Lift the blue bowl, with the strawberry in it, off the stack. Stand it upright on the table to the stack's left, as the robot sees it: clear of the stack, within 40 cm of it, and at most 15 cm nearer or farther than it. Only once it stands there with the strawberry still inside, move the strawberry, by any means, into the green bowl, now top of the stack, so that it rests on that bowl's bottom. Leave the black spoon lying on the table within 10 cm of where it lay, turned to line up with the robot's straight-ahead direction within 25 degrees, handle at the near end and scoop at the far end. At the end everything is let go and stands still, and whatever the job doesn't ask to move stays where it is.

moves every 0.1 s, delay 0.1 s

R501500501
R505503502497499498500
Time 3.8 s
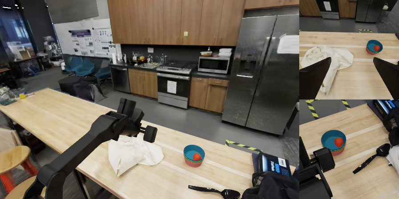C526 R490607387539563567587499450086

R509504504494497496500
R514505507492495495500
R518507508489494494500
R522510510487492493500
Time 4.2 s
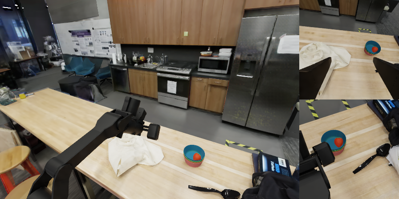C526 R494609389539567563589490455086

R525512510486490492500
R529515511484489492500
R531518511483488492500
R534523510482486492500
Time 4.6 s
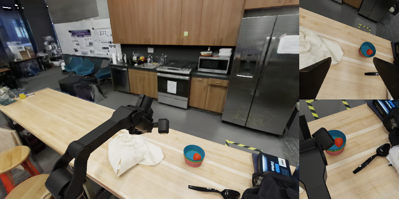C526 R506615394538576553593471475086

R536527509481485493500
R537528508481484493500
R537530506481483494500
R536533503482483496500
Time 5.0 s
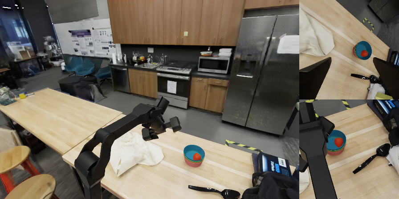C526 R519625397535584542592461501086

R536535501483483497500
R534537499484483498500
R532536497485483499500
R528535496487484500500
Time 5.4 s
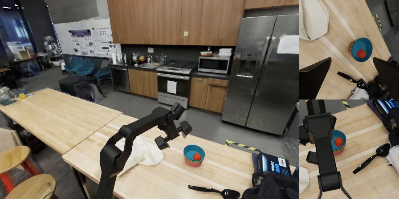C526 R534641397528592528586463535086

R525534494488485500500
R522531494490486500500
R518526493492488501500
R514522495494491501500
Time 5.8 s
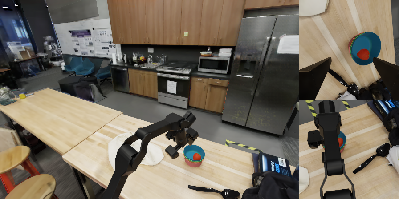C526 R542653395523595521578469554086

R510516495495493501500
R506510497497496501500
R503504498
hold
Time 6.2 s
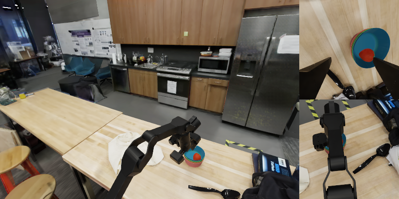C526 R546658393520596517574474562086

hold
hold
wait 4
R501502502500500500460
R502506504500499499460
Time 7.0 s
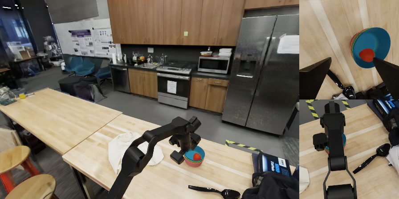C526 R546659393520597517574474562079

R502508504500499499460
R502509504500500500463
R502509503500500500484
R502509503500500500493
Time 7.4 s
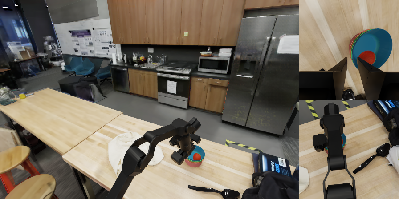C526 R547662395520596518573473563013

R502507502500500500506
R501506502
R501505501
R502504501
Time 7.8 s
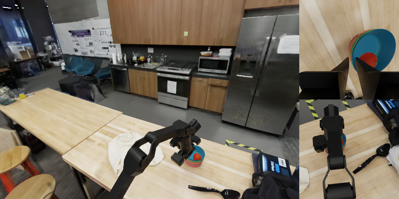C526 R547664396520596518573473563013

R501504500500500500487
R501502499500500500487
R500500500
hold
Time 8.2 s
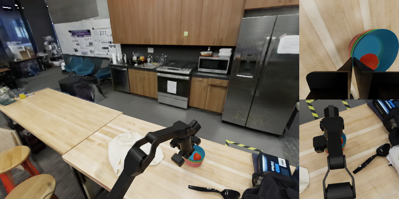C526 R548666396520596518573473563000

hold
R500495500
R499489499
R498487498
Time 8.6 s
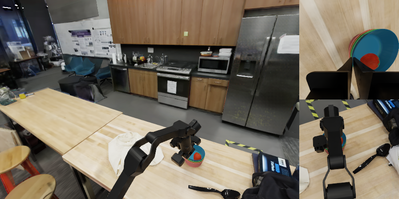C526 R547665396520596518573473563000

R497487499
R498487499
R498487498
R498487498
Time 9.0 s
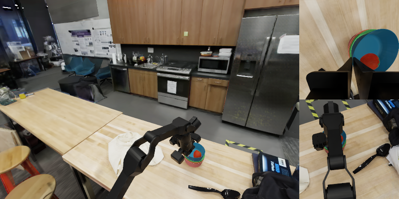C526 R547660395520596518573473563000

R498486498
R498486499
R498487499
R498493500
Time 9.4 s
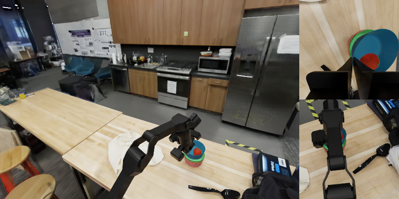C526 R546654395520596518573473563000

R500496500
R500500500
hold
hold
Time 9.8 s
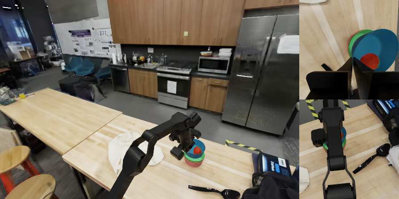C526 R546653395520596518573473563000

hold
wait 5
R489501520501495499500
R462505561503485497500
R435508592504476496500
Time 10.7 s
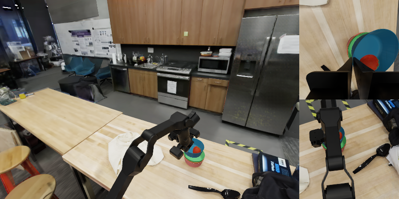C526 R541654404520596521568471568000

R437507579504479497500
R469503536502490498500
R496501506
R503501498
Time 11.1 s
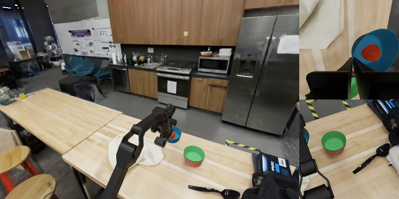C526 R525656424518594528553467578000

hold
hold
hold
hold
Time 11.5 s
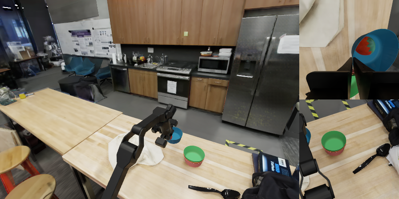C526 R524656424518594528553467578000

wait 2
R500505500499500501500
R500510500
R500513500499500501500
R500515500498500501500
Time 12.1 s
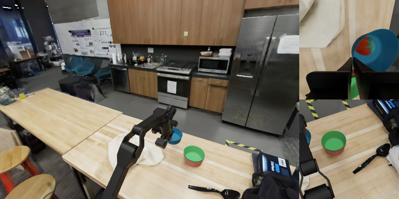C526 R524659424517595527553468579000

R501513500498500501500
R501514500
R500514500498500501500
R501513500
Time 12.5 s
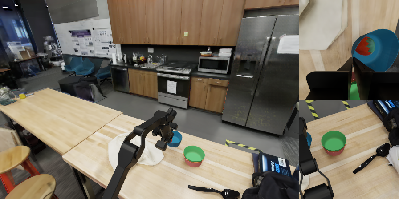C526 R524664424516596525554470579000

R500508500
R501509500499501501500
R500510500
R500508500499500501500
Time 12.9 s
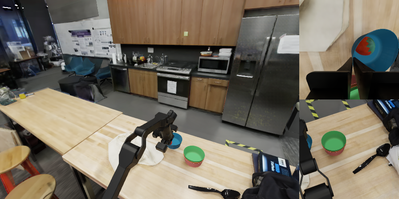C526 R524667424515596524554472579000

R500507499
R501506500
R501506500
R500506500
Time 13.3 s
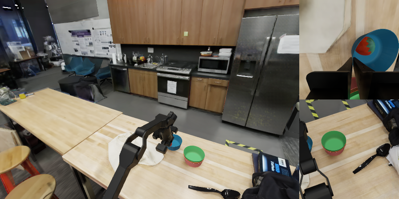C526 R525670424515596523554473580000

R501505500
R500505499
R500502500499500500515
R500501499499500500515
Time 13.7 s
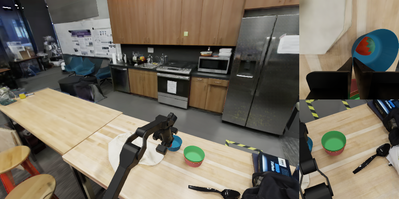C526 R524672424515596523554473580001

R500500500500500500512
hold
hold
hold
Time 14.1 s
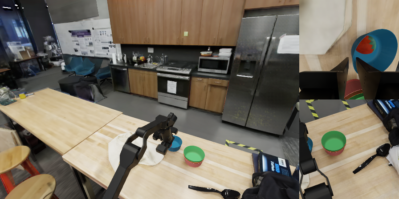C526 R524672424515596522554473580015

hold
R500496499
R499491498
R499487501502506501500
R500486505504512502500
R500491504503511502500
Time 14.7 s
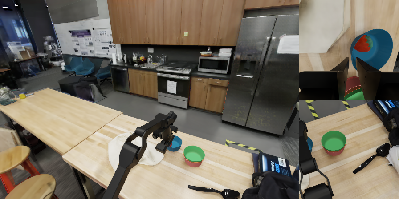C526 R524668424515596523558472577015

R500497502504519505507
R499501500505529508507
R500500500507541512510
R500500500508545513505
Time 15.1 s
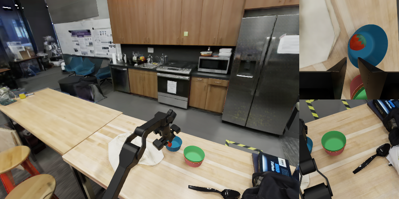C526 R524666425515596524581474552023

R500501500509547513509
R500501500509547513505
R501500499509548513509
R500499500509548513505
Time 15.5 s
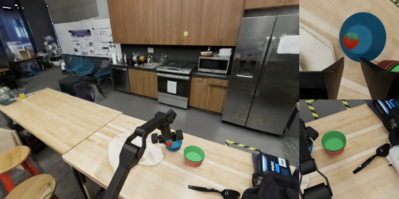C526 R524667425516596524597489480034

R501500500508543512507
R500500500507537511500
R500501500504521506500
R500501499501507502500
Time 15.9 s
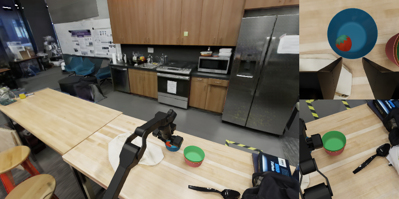C526 R524666425516596524577503437041

hold
hold
hold
hold
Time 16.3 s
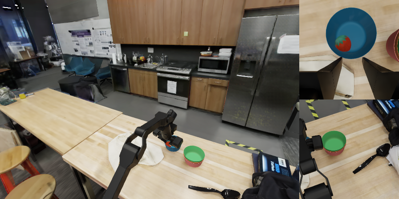C526 R524667425516596524575504434041

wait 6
R501500507504501501513
R501502512508502503513
R502501515509503504505
R501503514508503505500
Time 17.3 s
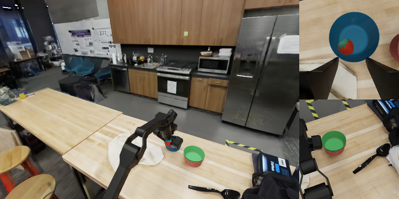C526 R524667428514594530574510434055

R501504513508503505500
R502508512508503505500
R501512509507502505500
R501513506506502505500
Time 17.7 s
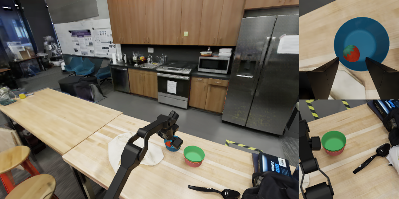C526 R524670433509591541570524432054

R501514506504501503500
R501513505
R501510504
R500508503
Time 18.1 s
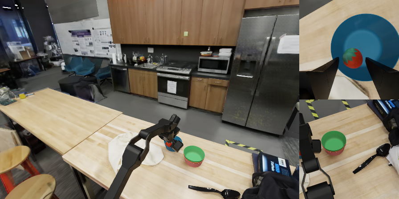C526 R525674435507590544568528432054

R501507503
R500508503
R500506501500500500481
R499505500499500500481
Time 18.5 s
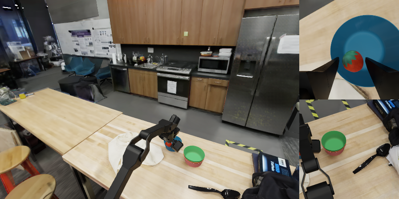C526 R525675437507589546569529433048

R500506499499500500493
R501505498499500500495
R500505497499500501495
R500505498499501501495
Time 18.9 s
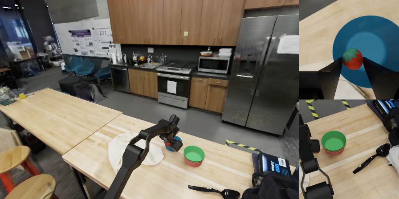C526 R525675437507588546569529433040

R499501496498501501505
R499495495
R499492494
R499489495
R500487497
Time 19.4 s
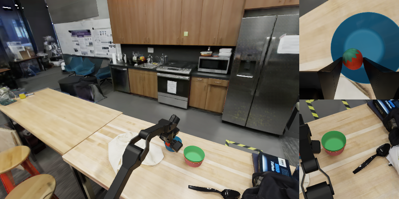C526 R524675435506590543568528432040

R500484498
R500484499
R500485499502499499500
R500485500
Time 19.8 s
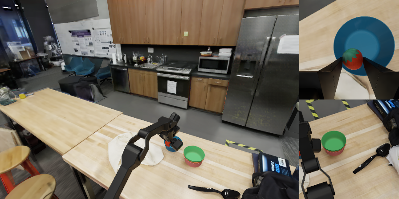C526 R524670434507590543568528432040

R500485500
R500484501
R501484500
R500489501
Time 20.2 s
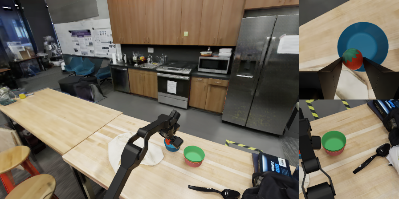C526 R524665433507590544568528432040

R500495501
R500498501
R500498501
R500498501
R500498501
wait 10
R522498484499508498500
R568495444494524494500
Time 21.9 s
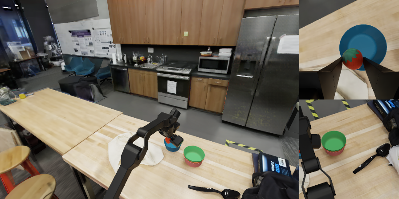C526 R525663433508589544568528432040

R599491407491536492500
R584491412492533493500
R538495455496516497500
R505501492498503499500
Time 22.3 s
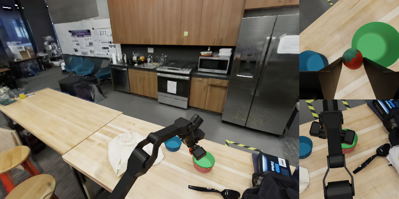C526 R556660403531591527538515408040

R496501504
hold
hold
hold
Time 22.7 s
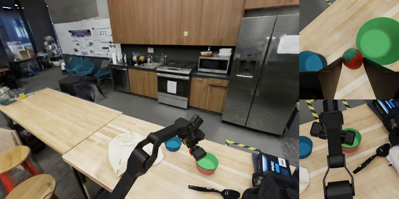C526 R556660404531591527538514408040

hold
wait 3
R505500496
R508500492
R511499490500500499500
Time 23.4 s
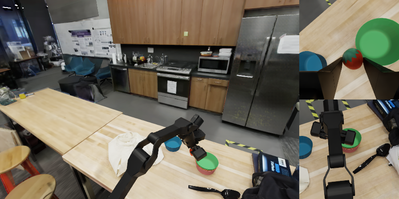C526 R556660403531591527538514408040

R510500490499499498500
R510501491
R510501491
R510500491500500499500
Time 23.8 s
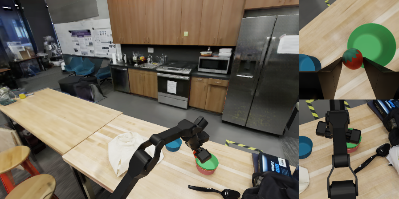C526 R561660399533591526539513409040

R510501489499500498500
R510501490
R511500491500499499500
R511500491500499499500
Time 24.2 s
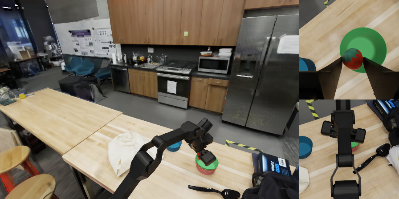C526 R565659394535590526539511409040

R510502490499499499500
R509505491499500498500
R507508493
R505511497500499499500
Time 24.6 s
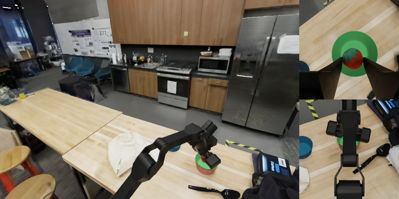C526 R568661391536590526540510409040

R504513499500499499500
R503514501500499498500
R503515502
R503514503
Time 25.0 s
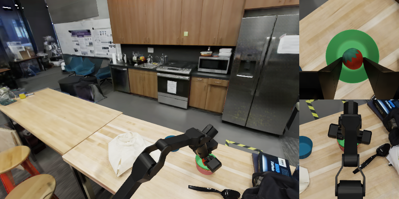C526 R570666391537589526541509409040

R505512503
R505511502
R504508502
R502506503
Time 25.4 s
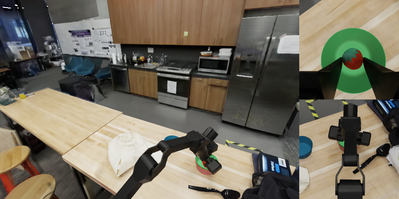C526 R572671392538589526541509409040

R503505502
R502505501
R501504501
R500504500499500500514
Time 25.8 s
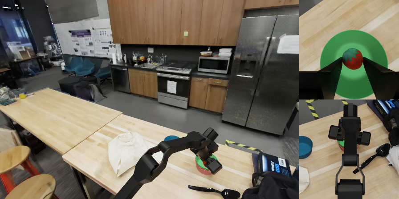C526 R573671393538588527541510409040

R499503500499500500514
R499504499499500501509
hold
hold
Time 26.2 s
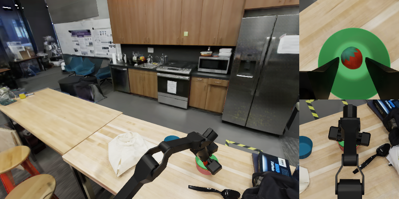C526 R572672393538589526541509409054

hold
hold
R498497499
R496491497
R495488497
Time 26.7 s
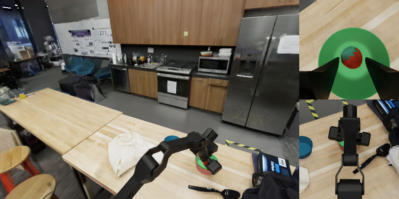C526 R572671392538589526541508409054

R495488496
R495489497
R496487497
R496488498
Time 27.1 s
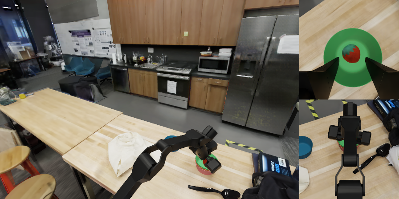C526 R570667391538589526542509409054

R496487498
R496487498
R496488498
R498487498
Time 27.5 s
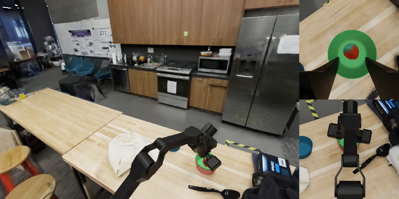C526 R568662390538589526541508409054

R497487499
R497486498
R497487498
R499491498
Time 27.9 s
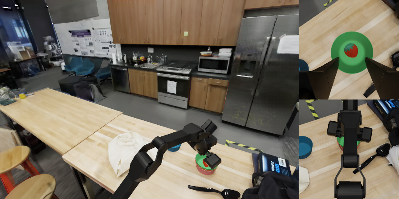C526 R567657389538589526541508409054

R499496500
hold
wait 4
R500500499499498499500
R499502499497494499500
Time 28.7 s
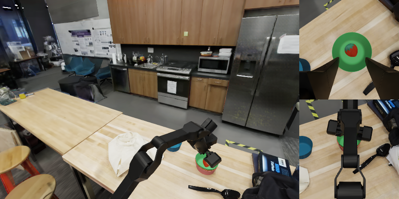C526 R567656389538589526542508410054

R499501499495491498500
R498502499494489498500
R498502498493487497500
R497503498492484497500
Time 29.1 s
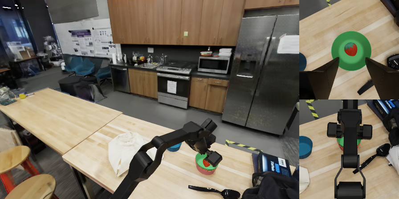C526 R567656389537590525553502415054

R496503497491481497500
R496503496490480497500
R496502497490479496500
R496503497490477496500
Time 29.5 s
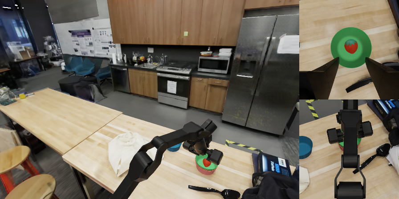C526 R565657387534591523573490433054

R496503496489476497500
R496503496489475497500
R496503496489475497500
R496504496490474496500
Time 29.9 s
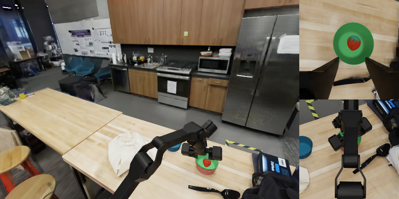C526 R564658386531593521590479462054

R495504496490474497500
R495503496490474497500
R495502497490475497500
R496503497491476497500
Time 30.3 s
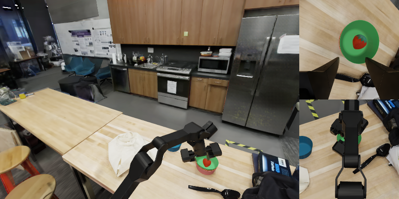C526 R562659384527594520596473500054

R496503497492477497500
R496503496492478498500
R496503498493479498500
R498502497494482498500
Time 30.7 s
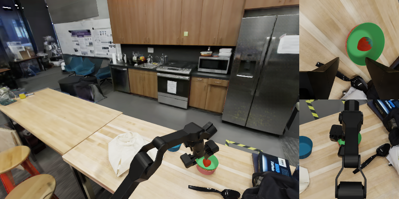C526 R560660383523596517589472536054

R498502497495484499500
R498501498496486499500
R498501498496489499500
R498502499497492499500
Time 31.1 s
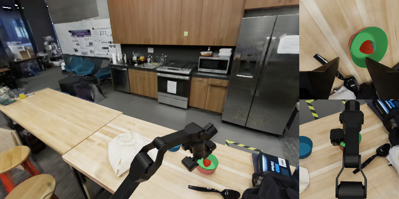C526 R560660382522596517580473553054

R499500499498495500500
hold
hold
hold
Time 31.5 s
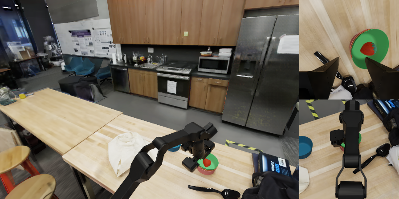C526 R559660382521597516577474558054

hold
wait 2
R501504500500500500460
R502507502500500500460
R502510502500500500475
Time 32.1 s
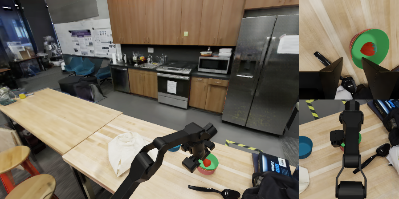C526 R560662382521597516577474558016

R502509502
R502509502500500500508
R503508502
R502507501
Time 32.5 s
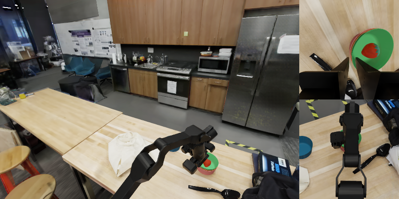C526 R560665383520597516577474558013

R502505501
R501505501
R502505501
R501504501500500500487
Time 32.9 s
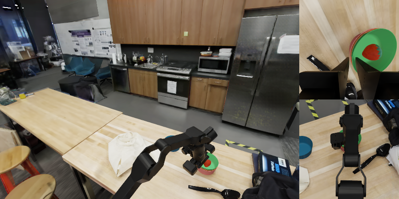C526 R561667383521597516577474558013

R500501501500500500487
hold
hold
hold
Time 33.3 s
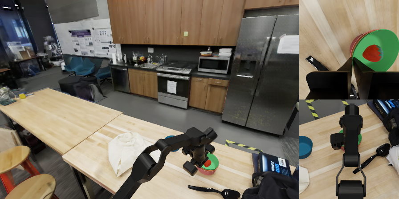C526 R561668384520597516577474558000

R496499504
R492499508
R489500510
R489500510
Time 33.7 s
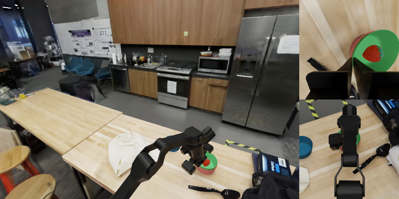C526 R559668385521597516577474559000

R490500509
R490499509
R490500509
R490500510
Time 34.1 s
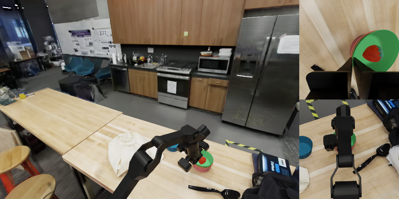C526 R555668389520597516577474559000

R490499510
R489499510
R489500509
R490500509501500500500
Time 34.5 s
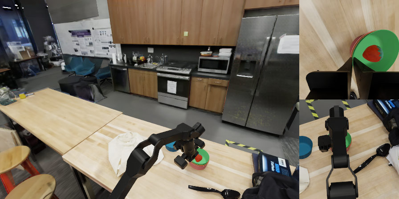C526 R551668393520597516577474559000

R494500505
R496499504
R496499504
R496500503
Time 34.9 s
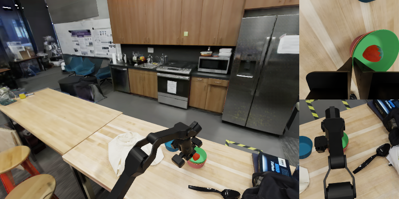C526 R548668395521596516577474558000

R495500504
R497500503
R497500502
R498500501500500500515
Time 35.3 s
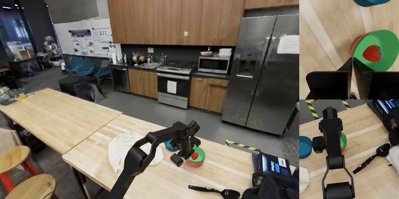C526 R547668397521596516577474559000

R499499500500500500515
R500500500500500500512
hold
hold
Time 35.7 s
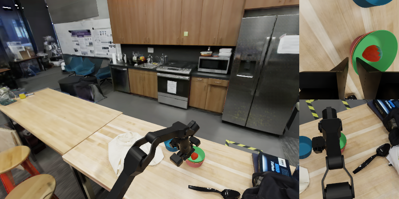C526 R547668397521596516577474559015

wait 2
R499495499
R498490498
R498488498500501500515
R499489499500500500515
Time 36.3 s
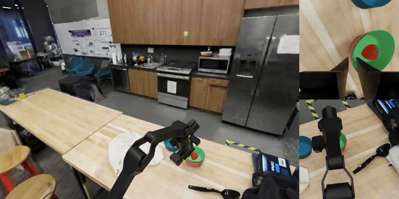C526 R546665396521596516577473558019

R500490500500500500516
R500490500500500500508
R499490499500500501515
R499489499500500500509
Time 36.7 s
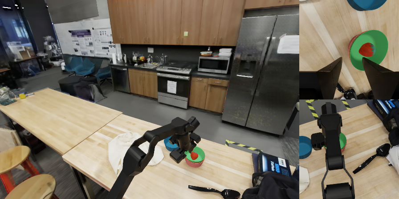C526 R546661396521596516577473558043

R500494500500500500506
hold
hold
hold
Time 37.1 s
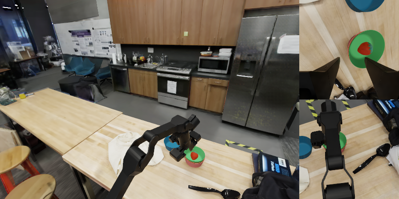C526 R546658396521596517577473558051

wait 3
R501500499501503501500
R502501496501506501500
R504502494502510502500
R505503493502513503500
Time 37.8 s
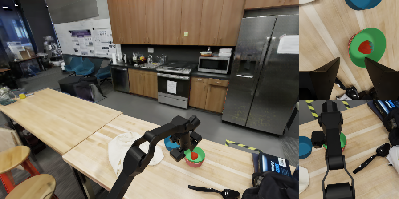C526 R547659395521597516580474554051

R507502492502516503500
R507504490503518503500
R508504489503521503500
R509505488503523504500
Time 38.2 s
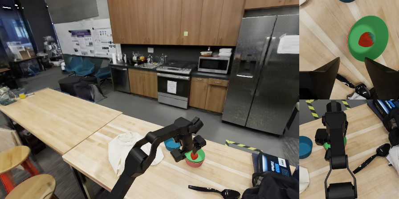C526 R550661391520597514592476530051

R510504487504525504500
R509505485504527504500
R510505484504528504500
R510505484504529504500
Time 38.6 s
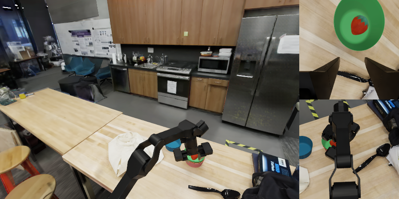C526 R554662385520597511598481493051

R510506483504530504500
R510506482504532504500
R511506481505533503500
R510506482505532503500
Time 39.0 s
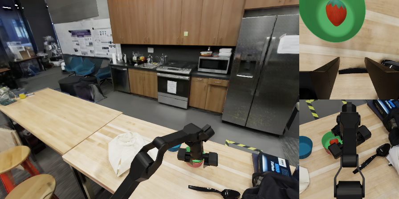C526 R557664379519598508589486456051

R510506481504532503500
R510505482504532503500
R509505482504532502500
R508505482505531502500
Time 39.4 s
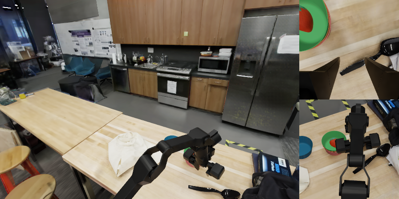C526 R561667372518598504561492421051

R508505482504530502500
R507506482504529502500
R507505483504528502500
R505505484503527502500
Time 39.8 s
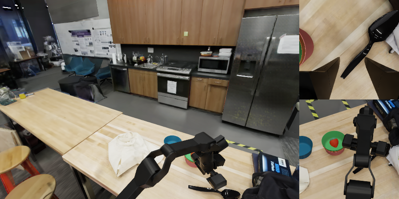C526 R564669364517599501519498402051

R506503486503525501500
R505503488502522500500
R504504488502520500500
R504503489502517501500
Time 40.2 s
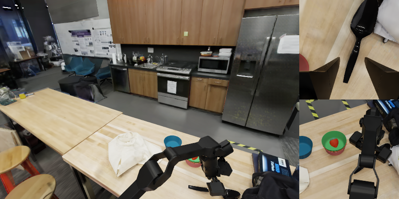C526 R566671359516599499491500400051

R503503491502515501500
R503501493501512500500
R501502496501508500500
R501500498501505500500
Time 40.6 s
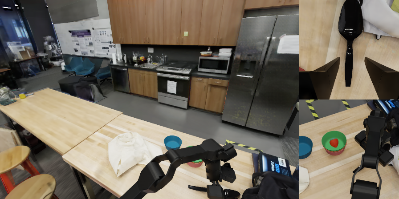C526 R567672356515599497472501404051

hold
hold
hold
hold
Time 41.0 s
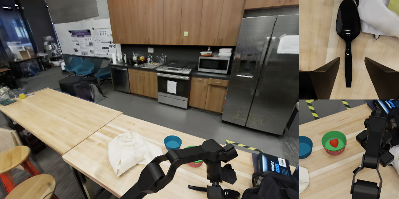C526 R567672355515599497469502405051

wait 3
R500504503499500498487
R500509505499500496487
R501512505499500496500
R502511504499500496500
R501506502
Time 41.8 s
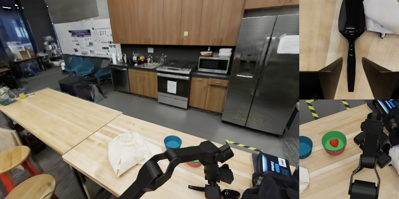C526 R567676357520598496469502405038

R501505501
R501507500
R502507500499500499500
R501508500499500499492
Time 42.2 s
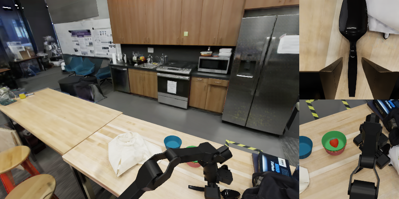C526 R568678358521598495469502405038

R501508499500500500492
R501507500
R501505500
R501503500500500500476
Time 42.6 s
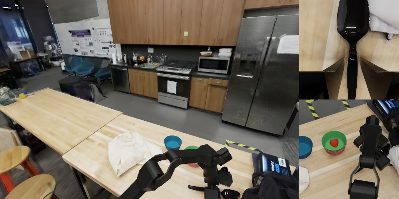C526 R568681357521598495469502405030

R500501500500499500477
R500500500500500500491
R500500500500500500494
R500500500500500500494
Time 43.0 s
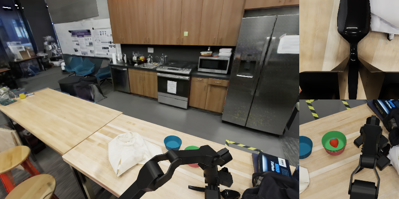C526 R568681357521598495469502405013

R500500500500500500494
R500495500
R499491500
R499487500
R500486500
R500491500
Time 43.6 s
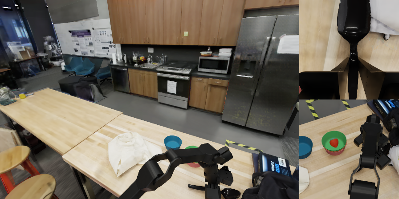C526 R568678357521598495469502405013

R500497499
hold
hold
hold
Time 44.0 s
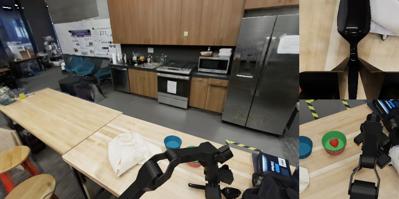C526 R568676357521598495469502405013

hold
R501499500499492499490
R501499501499484499490
R500500501499480500490
R499500501499480500490
R499501500499481500490
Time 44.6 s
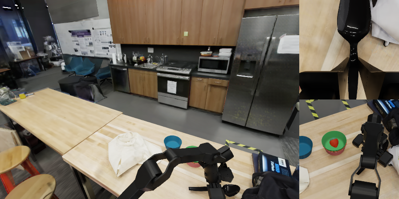C526 R568676357522597500492501400013

R499501501499481500490
R500500501499480500490
R500501501499480500490
R500500501499480499490
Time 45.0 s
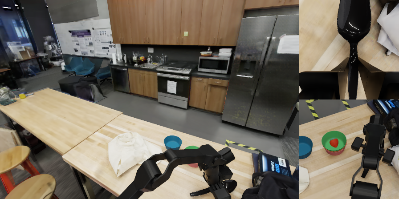C526 R568676357522597504516501401013

R499501501499481499490
R499501501499481500490
R500501501499481500490
R500501501500480500490
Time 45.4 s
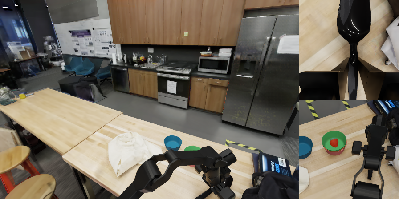C526 R568677357521597509542500409013

R500502501500480500490
R500503501499481500490
R500502501499481499490
R499502501499480499490
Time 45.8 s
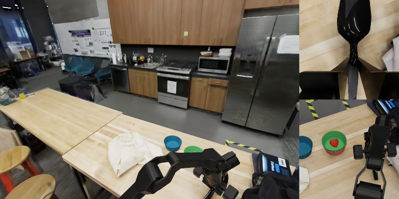C526 R569677357517597514565500424013

R499503501499480500490
R500504500499481500490
R500505501499481500490
R500505501499488500490
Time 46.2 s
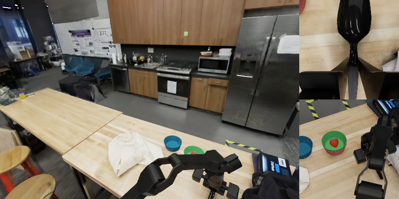C526 R569679358513597519585499447013

R500504500500496500490
R500504500
R500504500
R500502500500500500521
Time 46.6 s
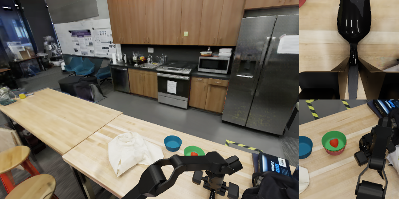C526 R569681358512597519587499450013

R500501500500500500521
R499501500500500500518
hold
hold
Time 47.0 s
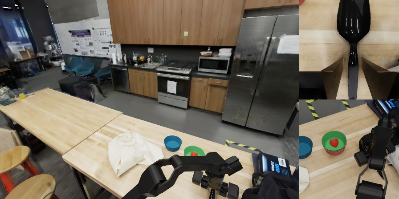C526 R568681358512597519587499450034

hold
hold
R500493499
R499489498
R497486497500500500509
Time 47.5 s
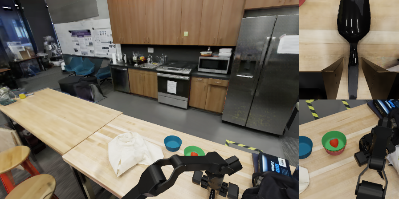C526 R568679357512597519587499450034

R496486497500500500509
R495488497500500500514
R494488497500500500508
R493488498500500500514
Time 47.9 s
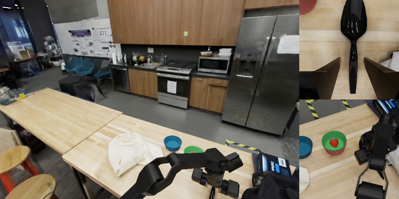C526 R567674357512597519587499450050

R493488499500500500507
R493489498500500501513
R493488498500500501508
R495494499500500501505
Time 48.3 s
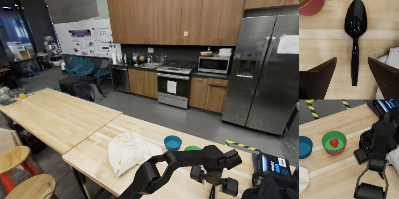C526 R564669356512597519587499450068

R498498500
hold
hold
hold
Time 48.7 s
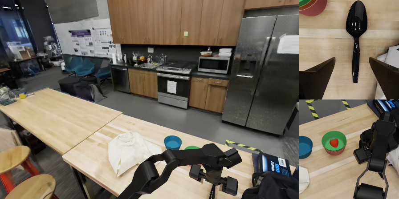C526 R564668356512597519587499450070

hold
hold
hold
hold
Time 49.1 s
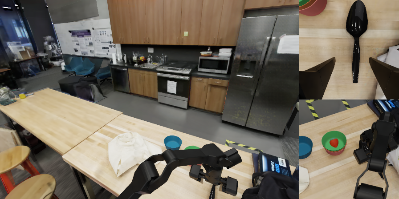C526 R564668356512597519587500450070

hold
hold
hold
hold
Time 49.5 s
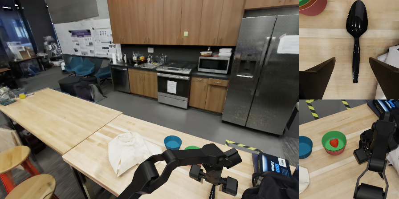C526 R564668356512597519587500450070

hold
hold
hold
hold
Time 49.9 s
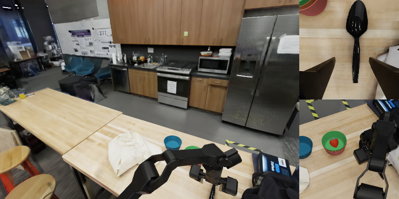C526 R564668356512597519587500450070

done
